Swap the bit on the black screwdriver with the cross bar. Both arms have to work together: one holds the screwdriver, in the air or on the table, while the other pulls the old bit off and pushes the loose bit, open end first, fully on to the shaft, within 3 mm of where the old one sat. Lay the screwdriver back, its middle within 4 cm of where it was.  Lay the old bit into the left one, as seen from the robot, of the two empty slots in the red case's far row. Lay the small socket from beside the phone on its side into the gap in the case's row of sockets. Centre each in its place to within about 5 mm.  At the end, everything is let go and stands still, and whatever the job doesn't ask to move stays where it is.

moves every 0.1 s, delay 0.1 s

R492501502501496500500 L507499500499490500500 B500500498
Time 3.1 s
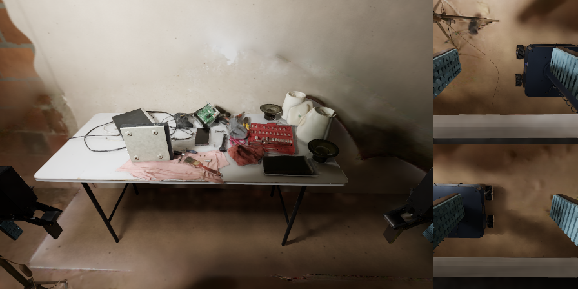C537 R610622315500600497600500502085 L393621315501600500600499503086 E500537

R483500505502492500500 L514497500499480500500
R471500507503486500500 L526495500498468500500
R462501508503481500500 L533493500497458500500
R457501509504479501500 L537492499497455499500
R456501510504479501500 L538492499497453498500
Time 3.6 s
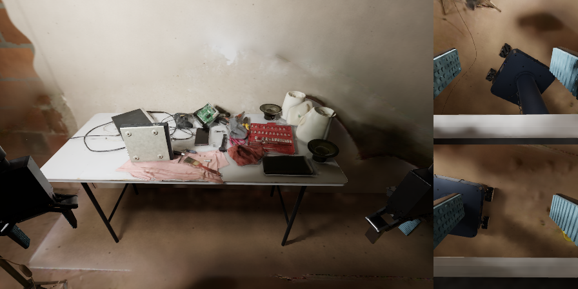C537 R597623318500600501597500525085 L404619314503600496580500560086 E500537

R455501510504479501500 L538492500498453497500
R454501509504479502500 L538492500499453497500
R455501509503479502500 L537492500500453497500
R455502509503479502500 L537492500500453497500
R454502509503478502500 L538492499501453496500
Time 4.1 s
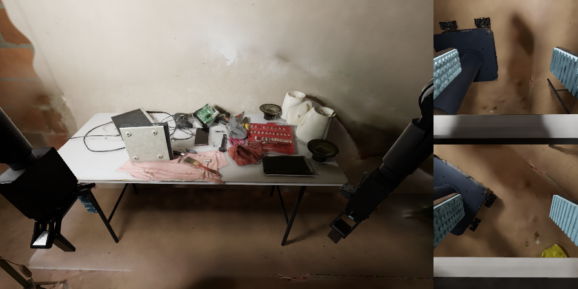C537 R574624323495600506580500561085 L424614315512599500496500600086 E500537

R456501508503479502500 L537493500502453496500
R455501508503479503500 L537493500502453497500
R455501508502479503500 L536492500503453498500
R454502508502479503500 L537492500504453499500
R454502508502479503500 L537492500504453500500
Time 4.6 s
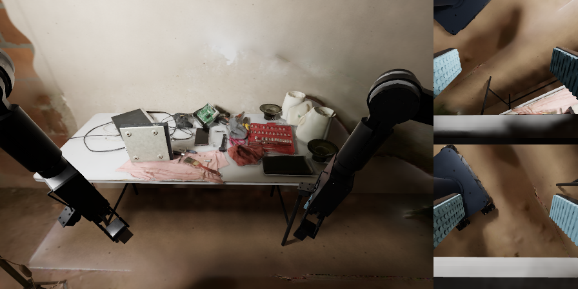C537 R553625327488599507553500585085 L443610315512598513421502561086 E500537

R457501507502480503500 L538493499504454500500
R459501506501481503500 L537493499505454501500
R469501504501486502500 L537493498505453502500
R478501502501491502500 L538494498504453503500
R488500501500495501500 L536494498504455503500
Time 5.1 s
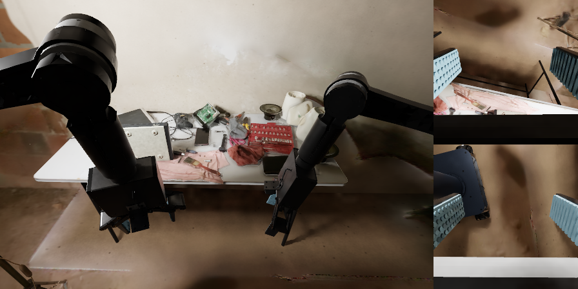C537 R532626331480598504519500598085 L464606315491597523408501461086 E500537

R496499500 L535494497503457504500
R498499499 L526496498502469503500
R498499499 L518498498501481502500
R498499499 L508499499501490502500
R498499499 L502500499
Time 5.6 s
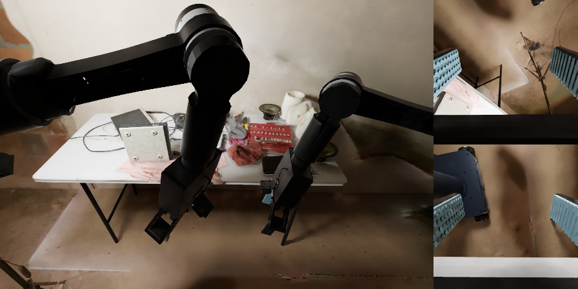C537 R530626332479598503517501599085 L478603315475596516447500415086 E500537

hold
hold
B505499502
B510498503
B515497503
B518496504
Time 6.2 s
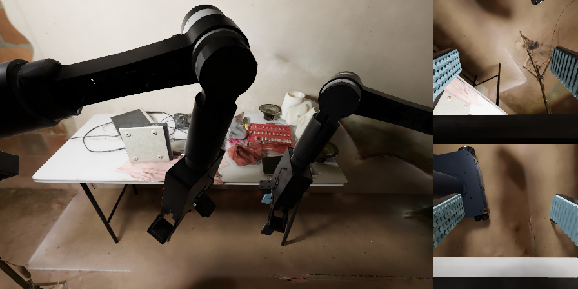C537 R530626332479598503517500599085 L478603315474595516448500415086 E500537

B519495504
B519495504
B519495504
B519496504
B519496504
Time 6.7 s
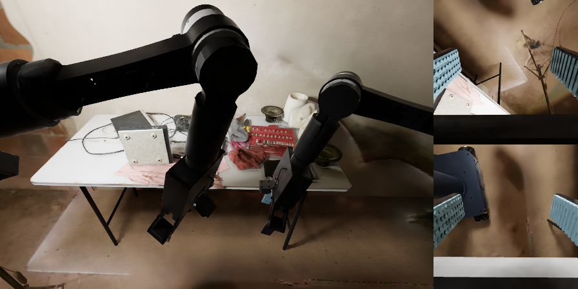C537 R532627327479598503517500598085 L481604310474595516447500415086 E500537

B519496504
B519495504
B519495504
B519495504
B518495504
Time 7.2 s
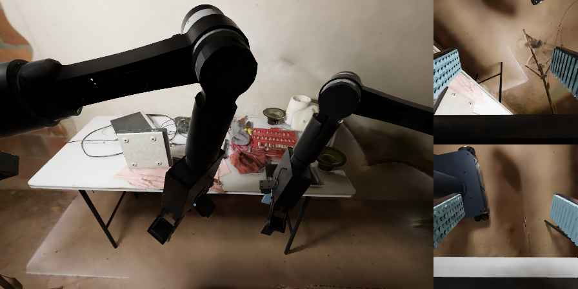C537 R529621333479598503517500598085 L477598316474595516447500415086 E500537

B518495504
B518495504
B519495505
B519496504
B519496504
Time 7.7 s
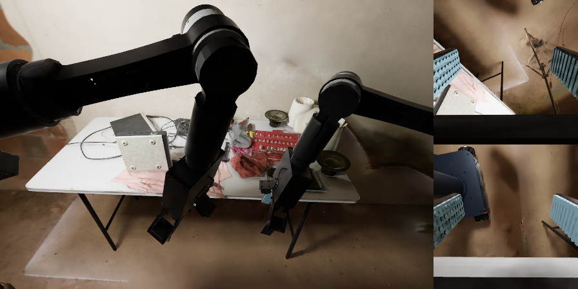C536 R532622331479598503517500599085 L480598314474595516448500415086 E500537

B519496504
B519495504
B519495504
B519495504
B519495504
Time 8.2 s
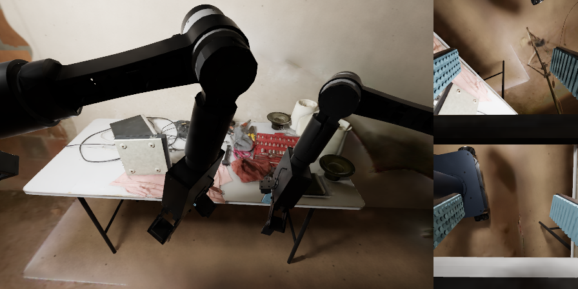C537 R532624334479598503518500598085 L480601318474595516447500415086 E500537

B519495504
B519495505
B519495505
B519495504
B519496504
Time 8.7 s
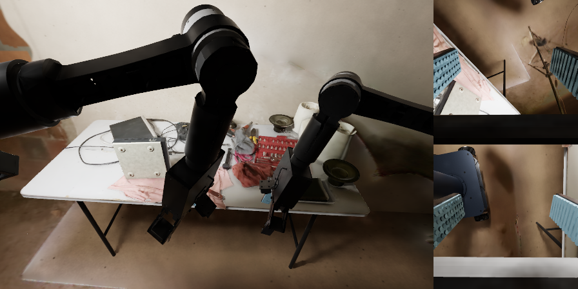C537 R531630332479598503518500598085 L479606316474595516447500415086 E500537

B519496504
B519496504
B518495504
B518495504
B518495504
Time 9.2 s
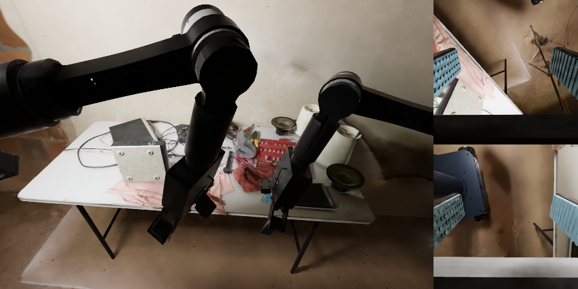C538 R532625331479598503517500599085 L480602314474595516448500415086 E500537

B519495504
B519495504
B519495504
B519495504
B519495504
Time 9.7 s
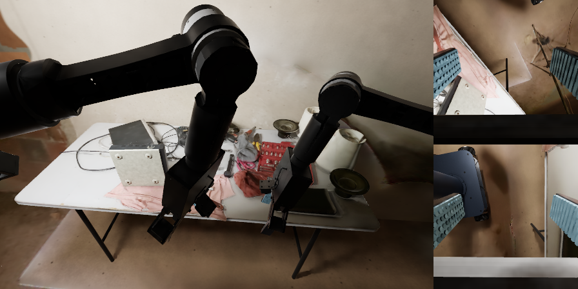C537 R532624333479598504518500598085 L480601316474595516446500416086 E500537

B519495504
B519495505
B519496505
B519496504
B519496504
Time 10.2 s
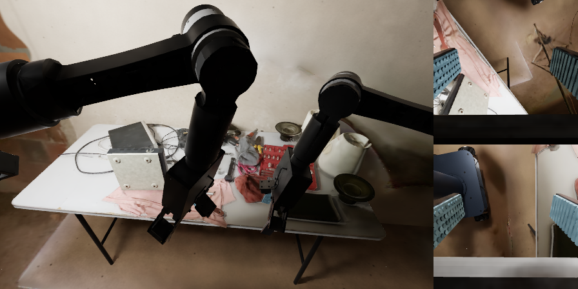C538 R532625331479598504520500598085 L480602315474595516445500416086 E500537

B519495504
B519495504
B518495504
B518495504
B518495504
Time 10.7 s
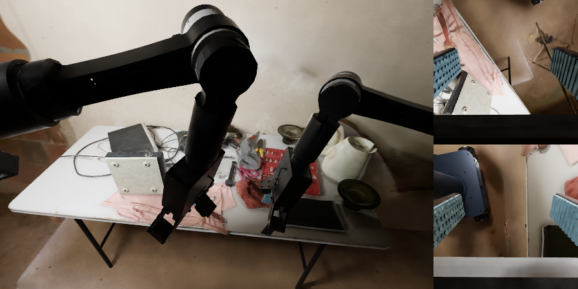C536 R529623332479598503517500598085 L478600316474595516447500415086 E500537

B519495504
B519495504
B519495504
B519495504
B519495504
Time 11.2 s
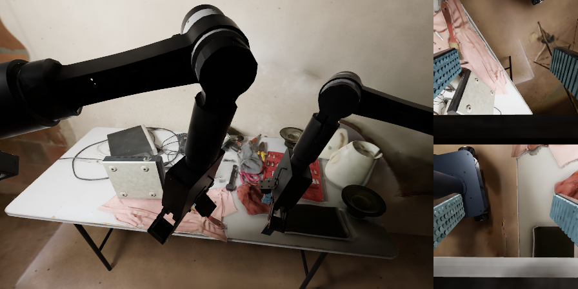C538 R530627331479598503518500598085 L478603315474595516447500415086 E500537

B519496505
B519496505
B519496504
B519495504
B519495504
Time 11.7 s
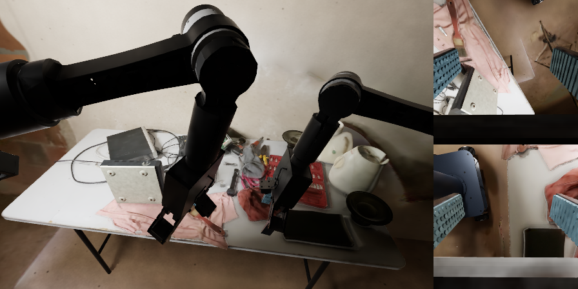C537 R531622333479598503518500598085 L479599316474595516447500415086 E500537

B518495504
B518495504
B518495504
B519495504
B519495504
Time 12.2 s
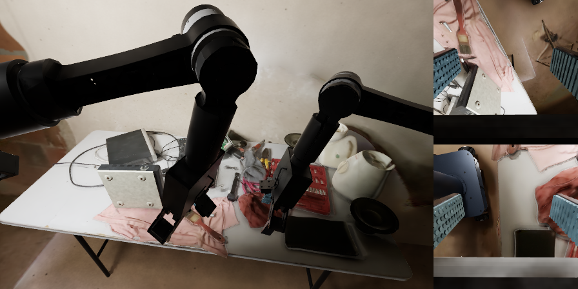C537 R530624331479598504519500598085 L479601315474595516446500416086 E500537

B519495505
B519495505
B519495504
B519495504
B519495504
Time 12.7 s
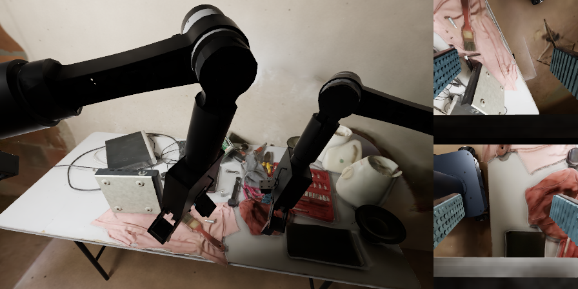C537 R529626332479598503518500598085 L477603316474595516447500415086 E500537

B519495504
B518496504
B518496504
B518496504
B519495504
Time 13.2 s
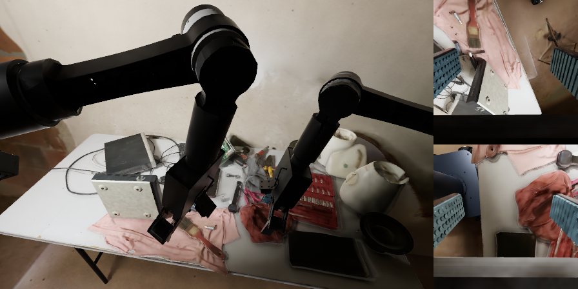C536 R532624333479598504519500598085 L480601317474595516446500416086 E500537

B519495504
B519495504
B519495504
B519495504
B519495504
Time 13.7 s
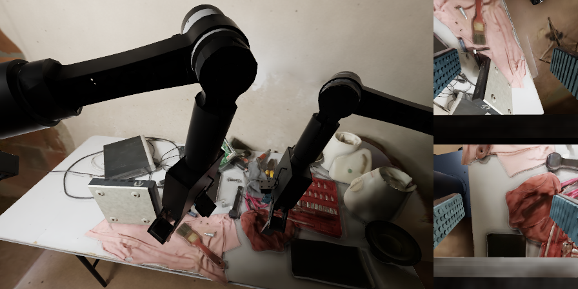C538 R535626333479598503517500599085 L483603316474595516448500415086 E500537

B519495505
B519495505
B518495504
B518495504
B518495504
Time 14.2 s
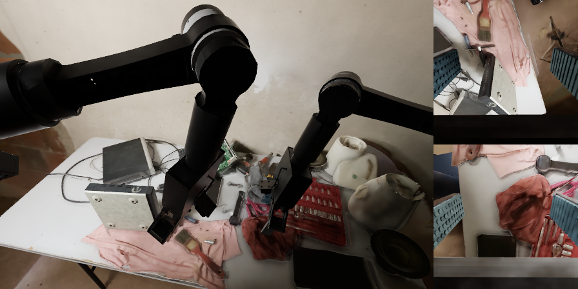C537 R531623330479598504519500598085 L479600314474595516446500416086 E500537

B519495504
B519495504
B519495504
B519495504
B519495504
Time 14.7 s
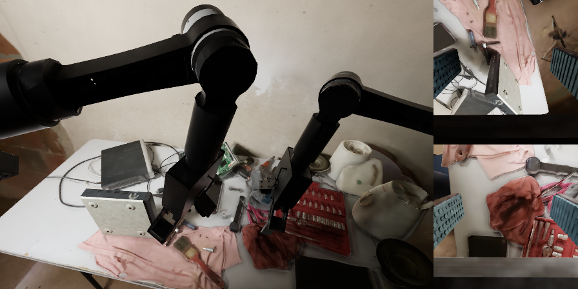C537 R531625332479598503517500598085 L479602316474595516447500415086 E500537

B518496504
B518496505
B518496504
B519495504
B519495504
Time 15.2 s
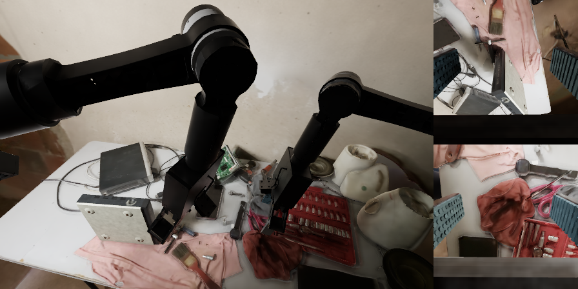C537 R529626335479598503516500599085 L478603318474595515449500414086 E500537

B519495504
B519495504
B519495504
B519495505
B519495505
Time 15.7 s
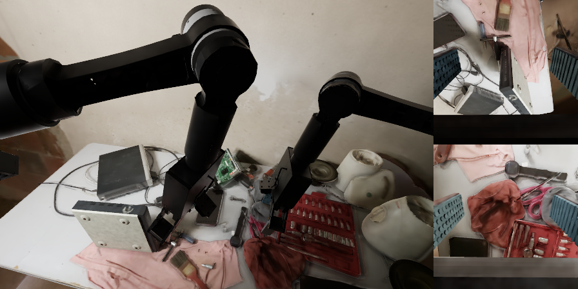C537 R531625332479598503518500598085 L479602316474595516447500415086 E500537

B518495504
B518495504
B518495504
B518495504
B519495504
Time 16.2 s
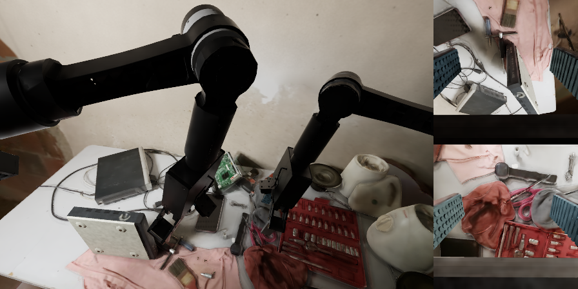C537 R533624331479598503518500598085 L481601314474595516447500415086 E500537

B519495504
B519495504
B519496504
B519496504
B519496504
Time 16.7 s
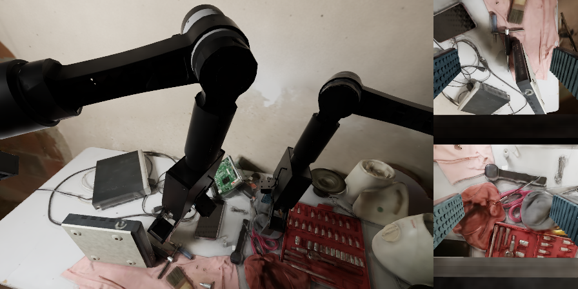C537 R529626330479598504519500598085 L478602315474595516446500416086 E500537

B519496505
B514497503
B509498502
hold
hold
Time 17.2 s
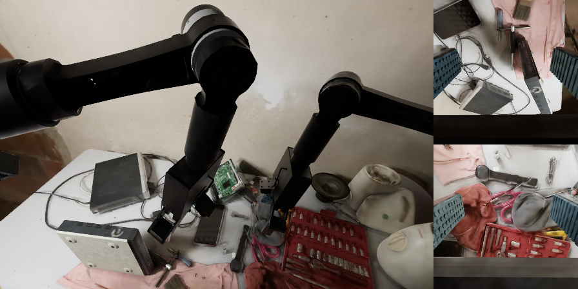C537 R529622332479598503518500598085 L478599315474595516447500415086 E500537

hold
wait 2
R493510499502500508486 L498510499501500501491
R485519498503500516486 L496520498502500503491
R477533496504501526463 L494535496503499506475
R470542495506502534475 L492545496505499508483
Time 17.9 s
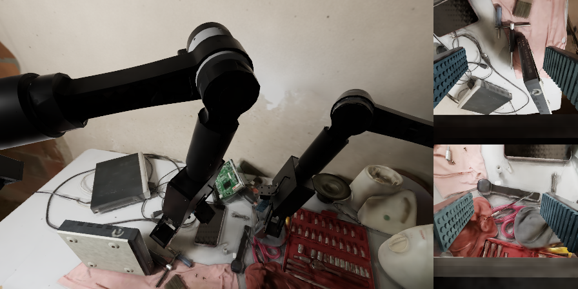C537 R524628331462592506517500599064 L476605315471594518448500415072 E500537

R473544494505502534469 L491551495505499509472
R479541498504502531487 L491551494505499509486
R484537497501502524490 L490547497503500506483
R490532499499503518500 L489543499502500504500
R493522500500502512500 L488537503502499503500
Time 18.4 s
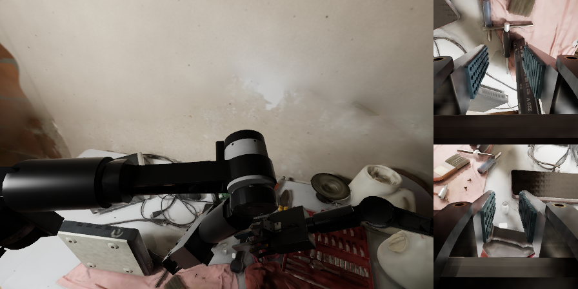C537 R511647329421559514516498599025 L471630313457587525449500414035 E500537

R494516499498502509500 L488534505
R497508499499501505500 L488531506
R499503500 L488530506
L491522504
L494515503500500501500
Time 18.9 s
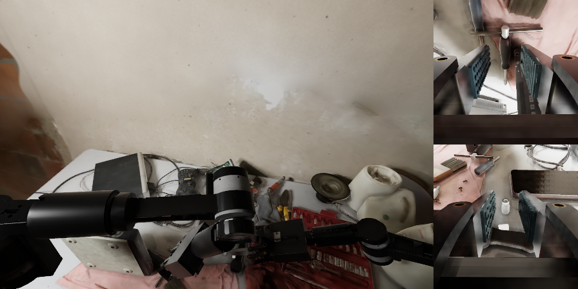C537 R509653329415550516518500598025 L465647316455585526450500413032 E500537

L497507502
hold
hold
hold
R498502500 L498505501
R496504500 L496509503
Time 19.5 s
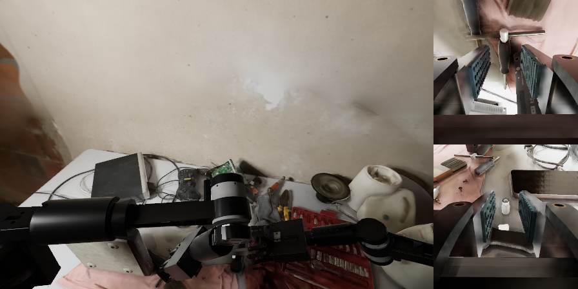C537 R509653329415550516518500598025 L464650317455585526450500414032 E500537

R493507500 L492514505
R490509500 L490517507
R490508501 L490517506
R491507501 L491516506499500499500
R493506500 L493513504
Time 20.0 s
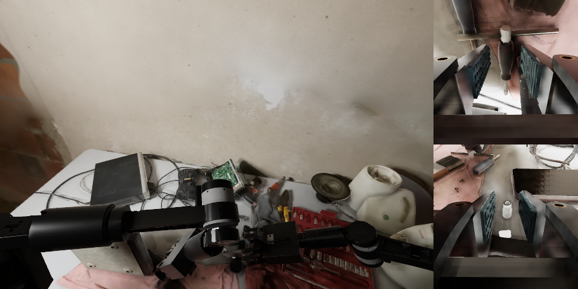C537 R505656329415550516518500598025 L459658320455585526450500414032 E500537

R495505500 L494509503
R496504501 L496506502
R497503500 L498505501
R499501500500500499482 L499503500500501500468
R500500500500500499482 L500501500500500500468
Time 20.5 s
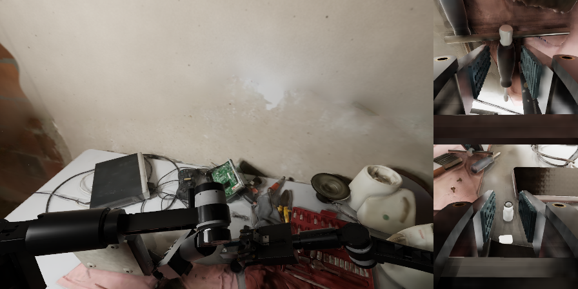C537 R503659329415550516518501598022 L457661321455586526450499414027 E500537

R500500500501499500490 L500500500500500500480
L500500500500500500483
L500500500500500500483
L500500500500500500483
hold
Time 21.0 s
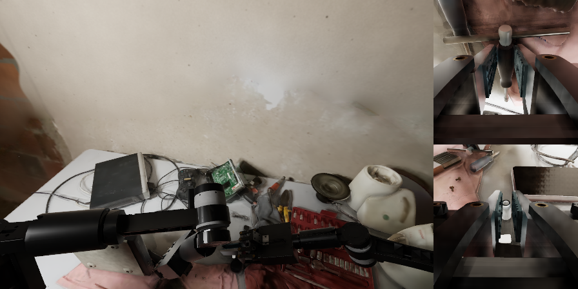C537 R503659330415550516518500598010 L457662321455586526449499414018 E500537

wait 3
R501496500 L501496501
R502492500 L502492503
R505486499499501493500 L505483509500504499490
R508482499497502486500 L508475514499507498490
R508481498499499480500 L511470520498513497490
R510489502500500480500 L507482513499510498490
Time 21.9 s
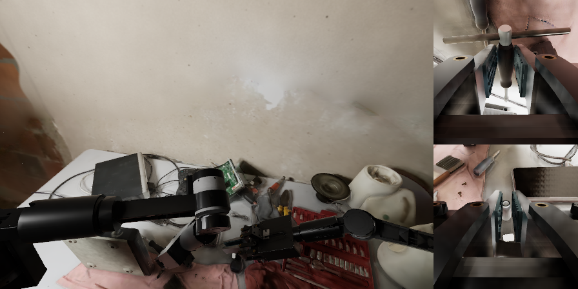C537 R505653329423562514521504598010 L460653326459587528442499419018 E500537

R514485504498501474500 L508481514499512497490
R525481503493509466500 L511476517496525496490
R533480503493514464500 L511476518496532496490
R541481504490522469500 L508478516496535497490
R548483504488530473500 L507479515495536497490
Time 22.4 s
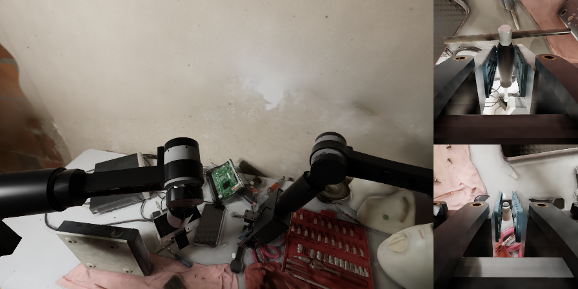C537 R518645329470595511541502591010 L465642334479591536412499452018 E500537

R547490500487535480500 L507480515494535497490
R546494497487539486500 L507479515494535498490
R545501494490542492500 L507480514494536499490
R541506490493544496500 L506481513494536500490
R541509489494545498500 L503485510495535501490
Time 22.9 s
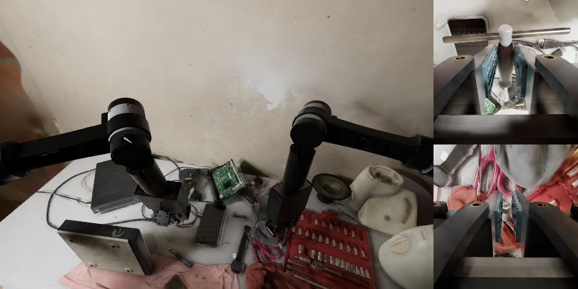C537 R541641329501600498589500547010 L470632340505595531401499517018 E500537

R542510489495546499500 L500488508495535502490
R536510493496540500500 L496492504495536502490
R531511495496535501500 L494495502496536502490
R522514500498524501500 L493496501497535503490
R512516506499513501500 L493497501498533504490
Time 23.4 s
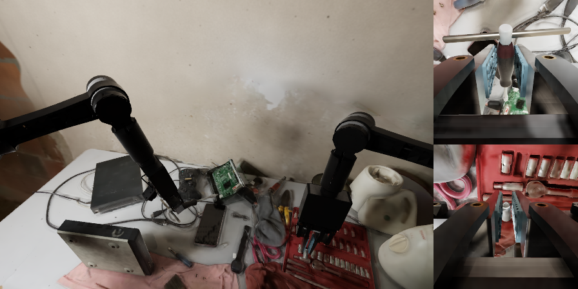C537 R563647324497599489594499465010 L468626345517598513443500582018 E500537

R506513505499507500500 L494498501498524503490
R503510504500503500500 L496498500498517502490
R501505502 L499499500499509501490
hold
hold
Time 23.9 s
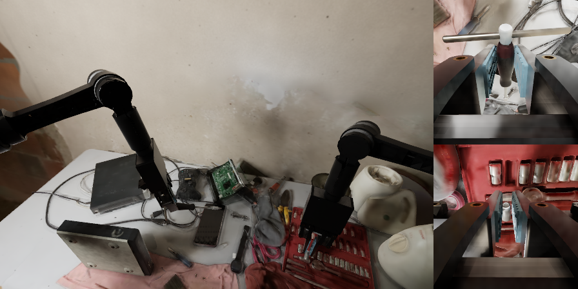C537 R565652325495599488590500456010 L466625345516599504474500597018 E500537

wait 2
R502502504501499500500
R505504507502499499500
R507507510502499498500
R509508513503498499500
R509508513503498499500
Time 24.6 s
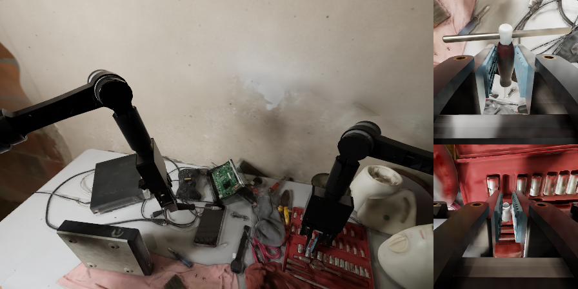C537 R567654329496600491590500457010 L466625345516599504474500597018 E500537

R507508511503498499500
R504508506
R502508502
R500506499
R499505498
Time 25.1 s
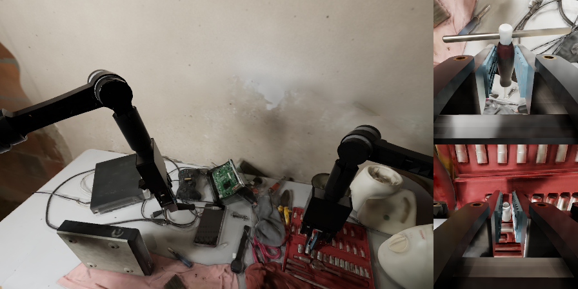C537 R569658333497600495592500460010 L466625345516599504474500597018 E500537

R499503498
R499501497
R500501498500500499506
R500501500500500499506
R500500500500500500505
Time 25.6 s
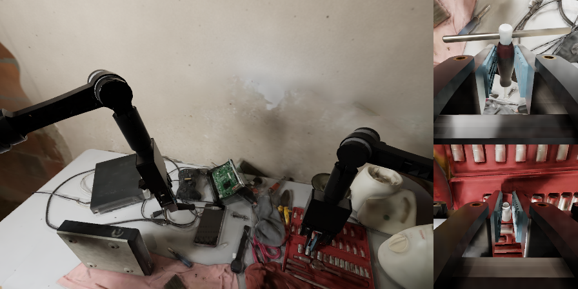C537 R569659332498600495591500459011 L466625345516599504474500597018 E500537

hold
hold
hold
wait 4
R498496499
R497492499
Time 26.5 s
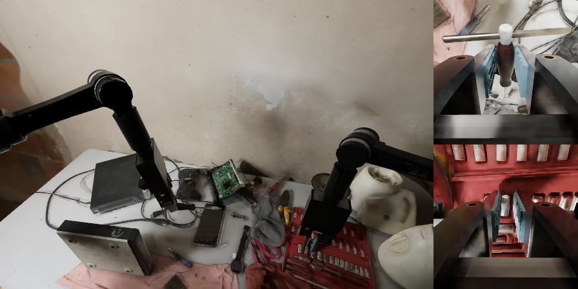C537 R569659332498600495591500460013 L466625345516599504474500597018 E500537

R492479497500504500507
R488468496500506500507
R478465500499509501510
R470466505497512502507
R461474513495513503505
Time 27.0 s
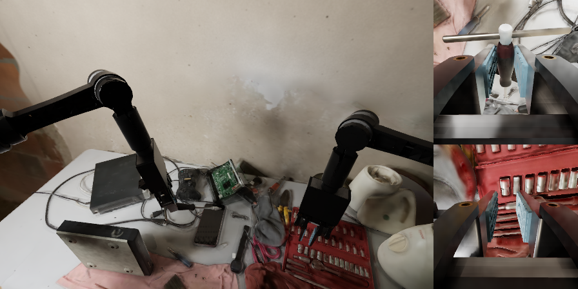C537 R562646331496600494586500448021 L466625345516599504474500597018 E500537

R454481519494515504500
R453485522494516505500
R451486523494516506500
R451487522495516507500
R451487522495515507500
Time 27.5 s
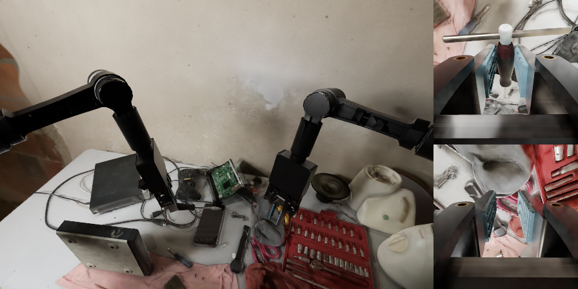C537 R538636342484598485566499425023 L466625345516599504474500597018 E500537

R451487523495515507500
R451487522495516507500
R454490517496515507500
R458494514497515506500
R466501506498513504500
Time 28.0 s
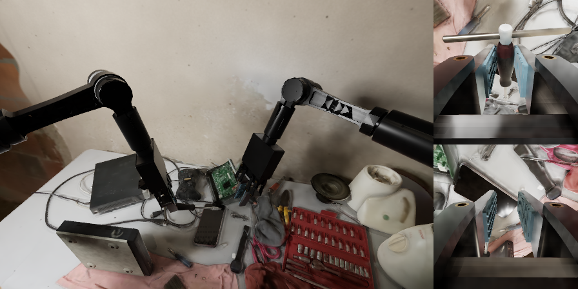C537 R516630353469594484543500410023 L466625345516599504474500597018 E500537

R471507498499510503500
R479507496500507502500
R486505496500505502500
R494503498
hold
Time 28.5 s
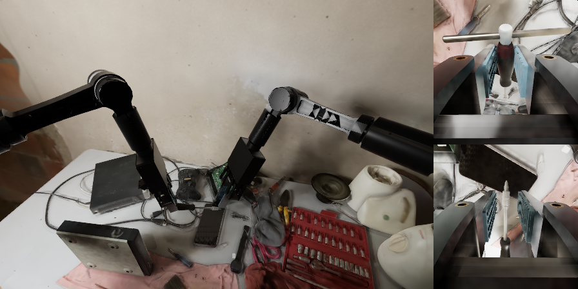C537 R501632353460591489526499403023 L466625345516599504474500597018 E500537

hold
hold
R498504500
R497507500
R495511499
R494513499
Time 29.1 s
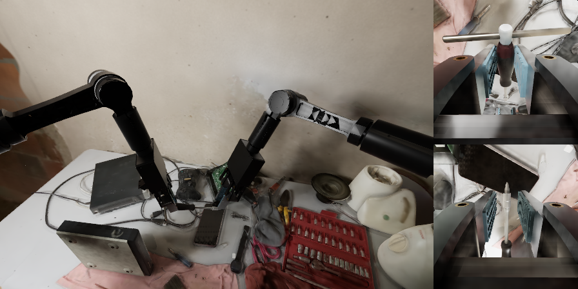C537 R500634353460591489525499403023 L466625345516599504474500597018 E500537

R495511499
R497509499
R498506499
R498504499
R499502500500500500484
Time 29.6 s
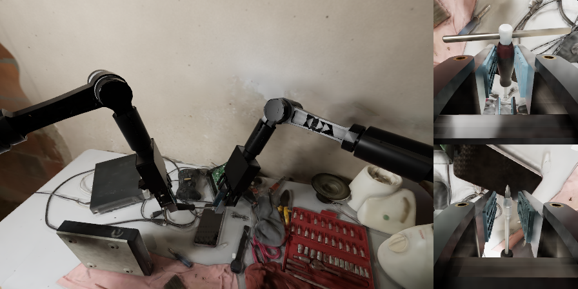C537 R498638353460591489525499403023 L466625345516599504474500597018 E500537

R500501500500500500484
R500500500500500500489
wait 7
R502501501
R503502501
R507504502
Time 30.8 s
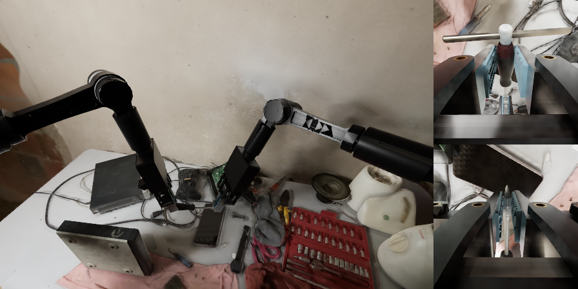C537 R498639353460591489525499403009 L466625345516599504474501596018 E500537

R510505502
R518507503500499499500
R526508505501498498500
R538505503502492495500
R548502500503485492500
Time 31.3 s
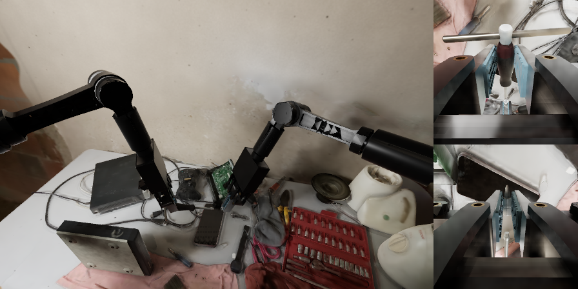C537 R508642355463592489529500404009 L466625345516599504474501596018 E500537

R554498499504482489500
R557497498506480488500
R558497497507479490500
R558498497507479491500
R557503497506479492500
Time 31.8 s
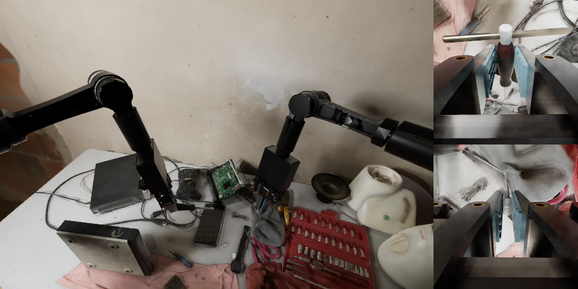C537 R537641353485598489563501422009 L466625345516599504474501596018 E500537

R558507497505479494500
R559509497506479495500
R559511496506479496500
R552513498505482497500
R546514500504486498500
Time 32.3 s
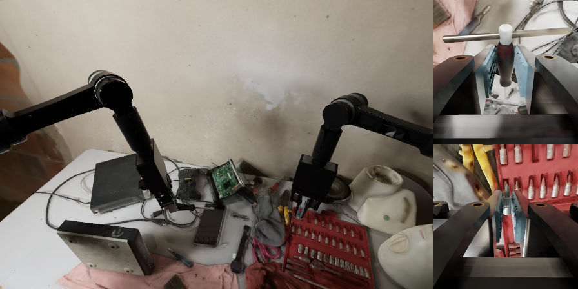C537 R567645351498600497589500454009 L466625345516599504474501596018 E500537

R529516503502492499500
R515518505501497499500
R507515505
R503511504
R501506502
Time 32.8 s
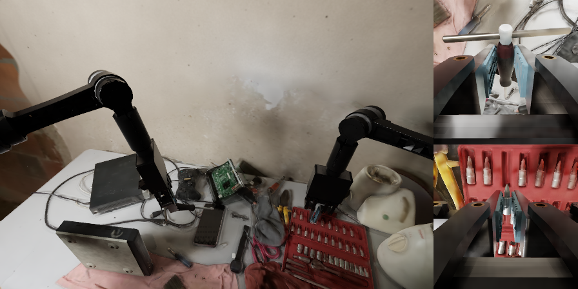C537 R578653352500600500594499465009 L466625345516599504474501596018 E500537

hold
hold
hold
R501502503
R501504507
R502507510
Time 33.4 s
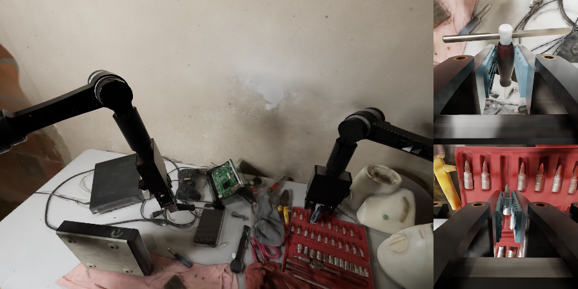C537 R579655354500600500594499465009 L466625345516599504474501596018 E500537

R503509512
R503510510500501501500
R501508508
R501507505
R500506502
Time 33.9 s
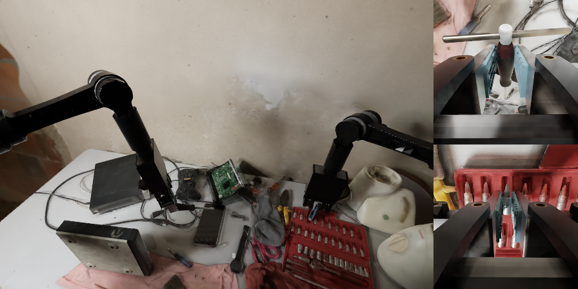C537 R580659359500600500593500464009 L466625345516599504474501596018 E500537

R500504501
R500503500
R501501500500500500508
R501501500500500499508
R500500500500500499507
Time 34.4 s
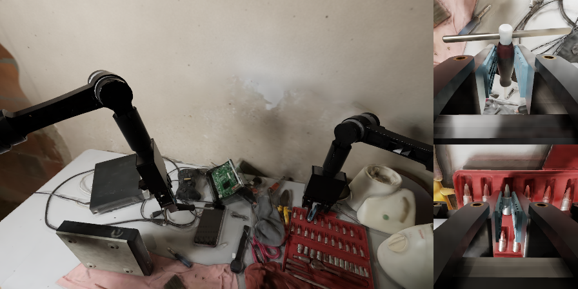C537 R580661359500600500593500464011 L466625345516599504474501596018 E500537

hold
hold
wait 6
R499496498
R498491497500499500500
R490479491500494501507
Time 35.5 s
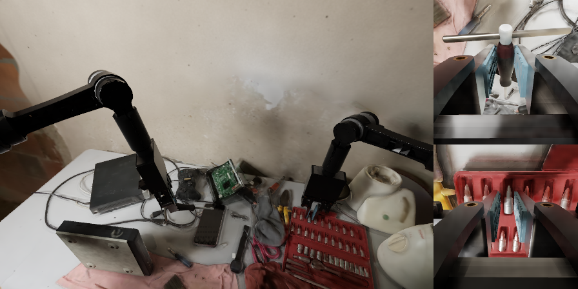C537 R580659359501600500594500465015 L466625345516599504474501596018 E500537

R483468485500490501507
R473469479500484500508
R464473474500479500505
R457482472500476500500
R452488470500474500500
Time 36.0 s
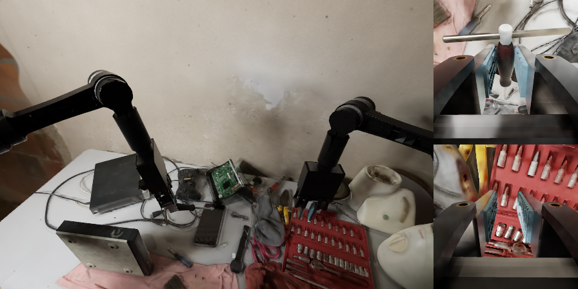C537 R566646349500600500600500492022 L466625345516599504474501596018 E500537

R451491469500474500500
R452492469500474500500
R452494469500474500500
R451495468500474500500
R451500466500474500500
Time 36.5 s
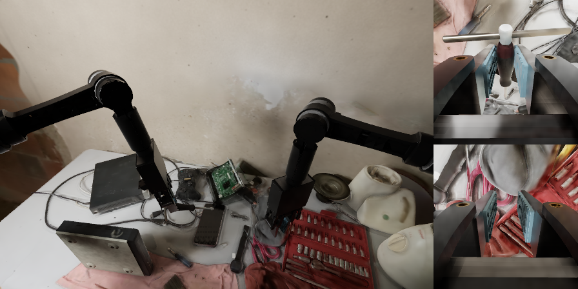C537 R540641333500600500591500540022 L466625345516599504474501596018 E500537

R451504465500475500500
R452507464500476500500
R453508465500476500500
R452508464500475500500
R453508465500476500500
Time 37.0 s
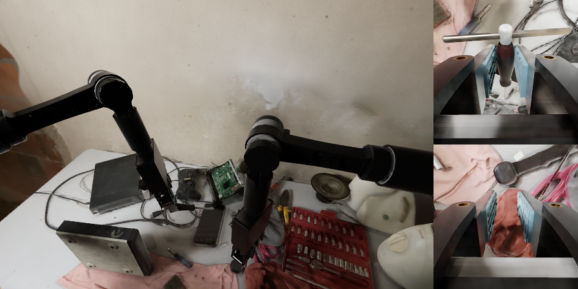C537 R517643315500600499566500575022 L466625345516599504474501596018 E500537

R458511469500478500500
R465514475500481500500
R473517483500484500500
R481520491500488500500
R489517495500492500500
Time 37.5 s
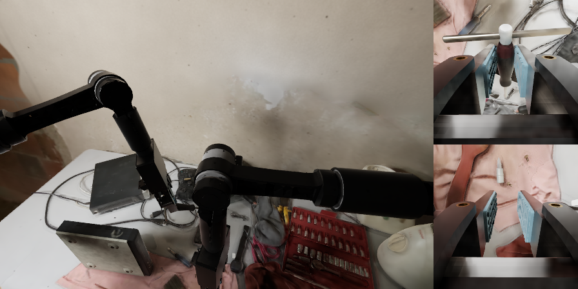C537 R496651301501600500531500595022 L466625345516599504474501596018 E500537

R493512497500495500500
R496506498
R499502499
hold
hold
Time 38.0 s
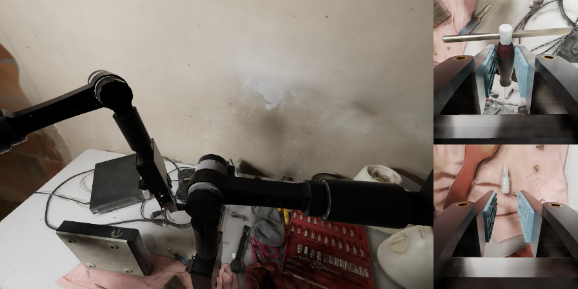C537 R494655300501600500525500597022 L466625345516599504474501596018 E500537

R497503500
R494506501
R492510501500501501500
R490512500
R492511500
R495510500
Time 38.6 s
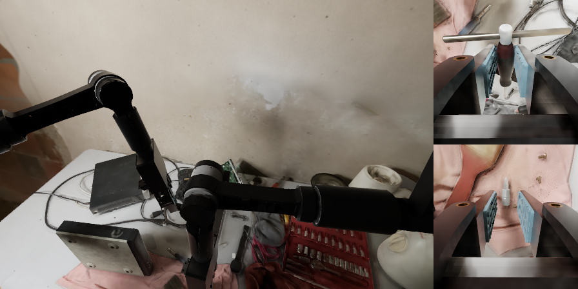C537 R491659301500600500526500597022 L466625345516599504474501596018 E500537

R498507500
R499506500
R500505500
R500503499
R500502500500501500484
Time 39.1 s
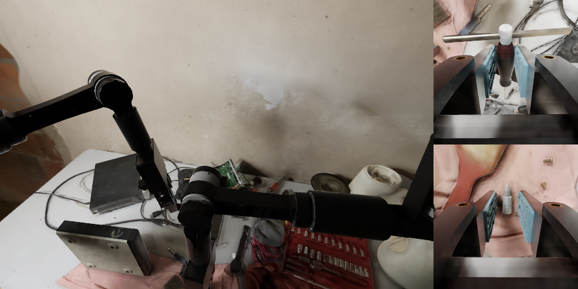C537 R490663301500600500526500597022 L466625345516599504474501596018 E500537

R500501500500501500484
R500500500500500500490
hold
hold
hold
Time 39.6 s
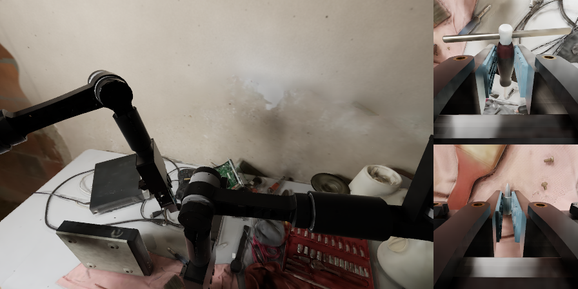C537 R490663301500600500526500596009 L466625345516599504474501596018 E500537

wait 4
R500496500
R500491500500501500500
R507484508499510499500
R514479516499519498500
R524477527498532496500
R531476535497543495500
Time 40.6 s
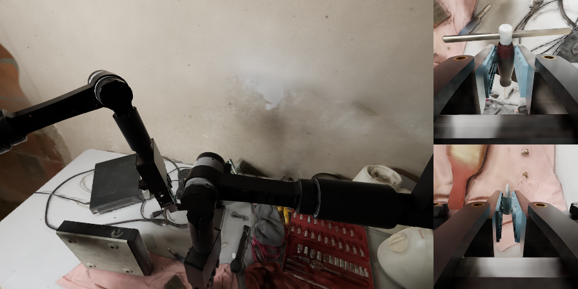C537 R493655305502600498547501588009 L466625345516599504474501596018 E500537

R533476539496547496500
R533476540496547497500
R526483540495548497500
R518489540493549498500
R510496539492549500500
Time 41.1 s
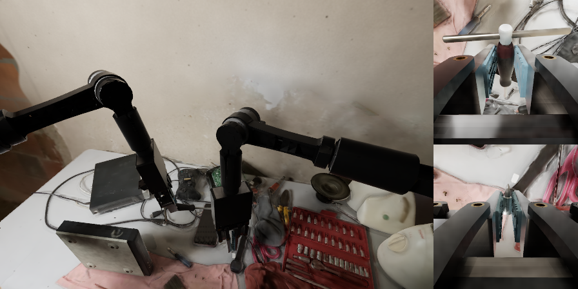C537 R509645327502599487599500516009 L466625345516599504474501596018 E500537

R503500539492549502500
R502502540492549503500
R501503539493548504500
R498502536494546506500
R497500533495545507500
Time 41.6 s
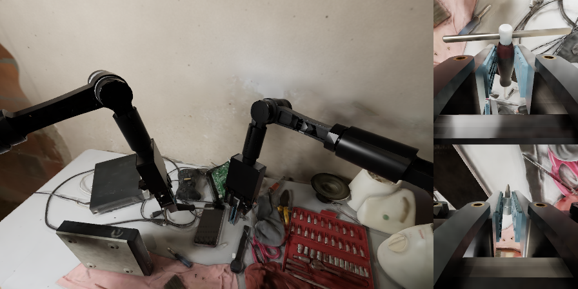C537 R511645347480596480571500429009 L466625345516599504474501596018 E500537

R491496521496535507500
R483493509497526507500
R482492501498515505500
R483492497500506503500
R489495497500503501500
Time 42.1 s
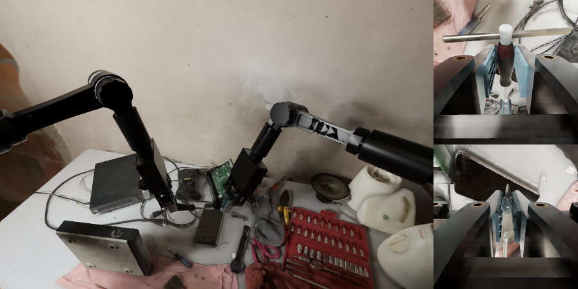C537 R504642354461592489526500404009 L466625345516599504474501596018 E500537

R494497498
R497499499
hold
hold
hold
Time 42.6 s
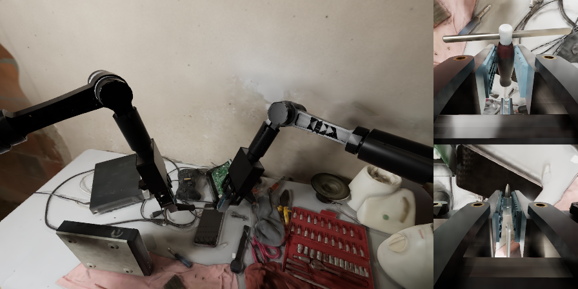C537 R501641354461591490525500403009 L466625345516599504474501596018 E500537

R497500499
R495500497
R495499497
R496499497
R496499498
R497499499
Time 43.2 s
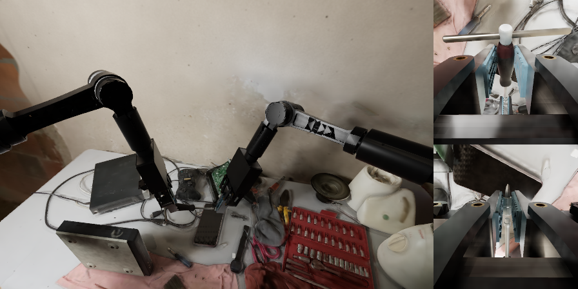C537 R500641353461591490524500403009 L466625345516599504474501596018 E500537

R497499500
R497499500
R497499499
R496499499
R496498499
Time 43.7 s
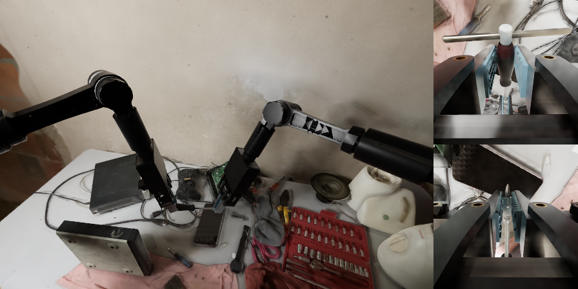C537 R498640353461591490525500403009 L466625345516599504474501596018 E500537

R496498499
R498499499
hold
hold
hold
R499500500500500501515
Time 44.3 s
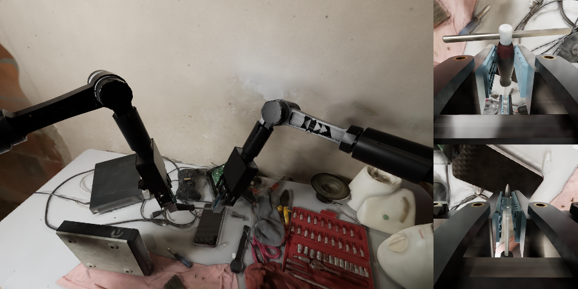C537 R497639353461592490525500403009 L466625345516599504474501596018 E500537

R499500500500500500515
R500500500500500500512
hold
hold
hold
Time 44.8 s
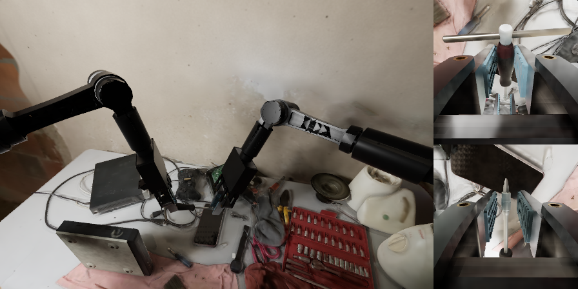C537 R496639352460591490525500403022 L466625345516599504473501596018 E500537

hold
R502497501
R504494501
R511489503
R518485505
R526484507
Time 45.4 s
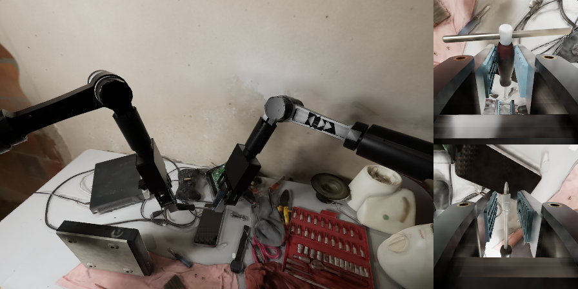C537 R500636353460591490525500403022 L466625345516599504473501596018 E500537

R531484508
R532486509 L500500500500498499490
R530487509 L500500500500496499490
R522491506 L503502500501484499490
R514494504 L505503500502473497490
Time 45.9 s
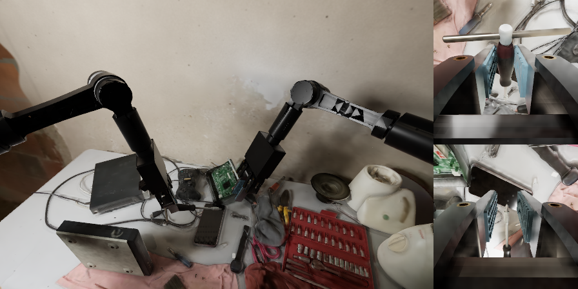C537 R514629357460591490525500403022 L466625344517599504472501596018 E500537

R507497502 L507504499503466496490
R502499501 L508504499503460496490
L507506497505459496490
L504508496506458497490
L499514492506458498490
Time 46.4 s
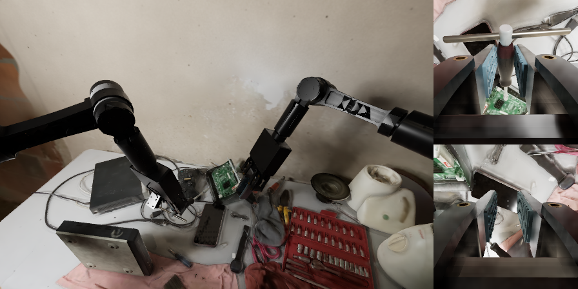C537 R517627358460591490525500403022 L470628344514597520416501554018 E500537

L496519488507459498490
L493521487508460500490
L492522486509459502490
L492522485508459503490
L491522484507459504490
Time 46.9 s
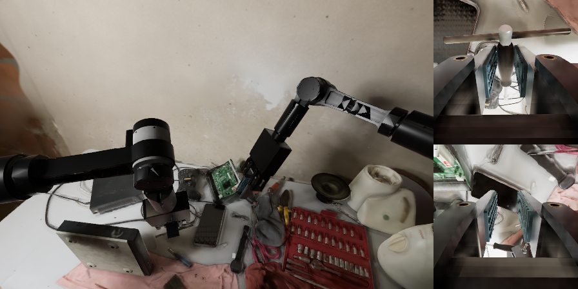C537 R517627358460591490525500403022 L467637338491592537403500474018 E500537

L491523483506463505490
L491525482505467504490
L492528478504476504490
L490529477502483504490
L490525482502488503490
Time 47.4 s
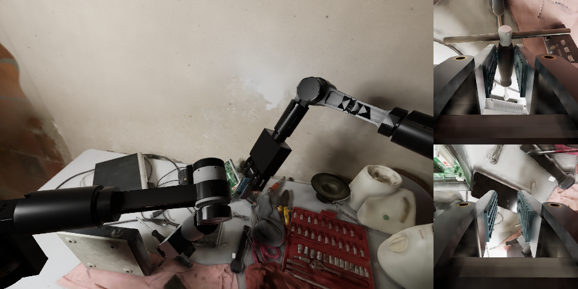C537 R517627358460591490525500403022 L460651328458586530441500419018 E500537

L493522486501493502490
L495517491500497501490
L498512496
L499508498
L499506499
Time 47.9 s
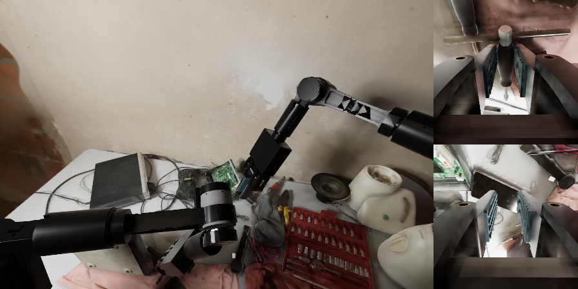C537 R517627358460591490525500403022 L458660322453584527449499414018 E500537

L499503499
hold
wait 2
L500501501501499499514
L500501501501499500513
L500500500500500500512
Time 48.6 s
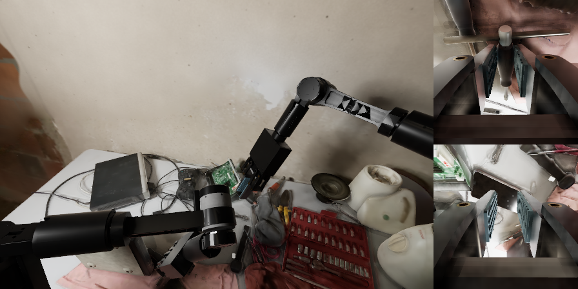C537 R517627358460591490525500403022 L457661322453584527449500414022 E500537

L500500500500500500505
hold
hold
hold
L502496498
L505492497
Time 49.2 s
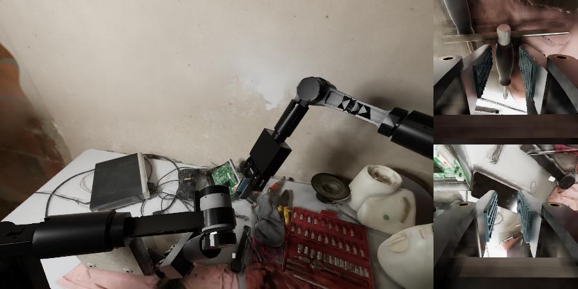C537 R517627358460591490525500403022 L457661322453584527449500414028 E500537

L510483495
L513476492
L517471490
L519467489
L516472491
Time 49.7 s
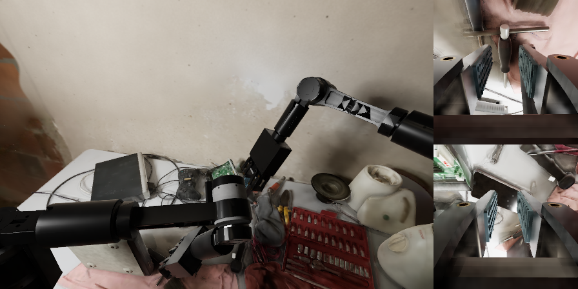C537 R517627358460591490525500403022 L464649318453584527450500414028 E500537

L511480494
L506490498
L502497499
hold
hold
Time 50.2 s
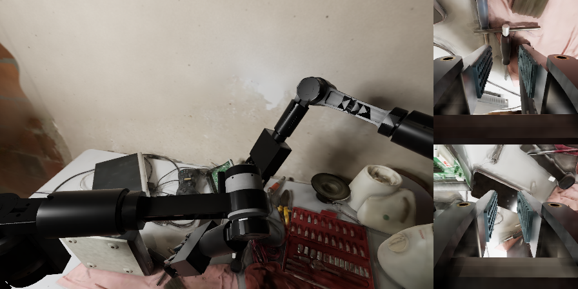C537 R517627358460591490525500403022 L468642316453584527449500414028 E500537

hold
hold
hold
hold
hold
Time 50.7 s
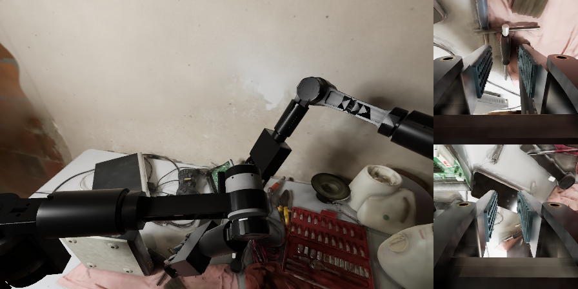C537 R517627358460591490525500403022 L468642316453584527449500414028 E500537

hold
hold
hold
hold
hold
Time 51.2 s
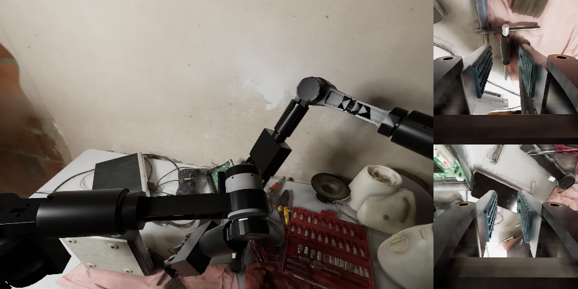C537 R517627358460591490525500403022 L468642316453584527449500414028 E500537

done
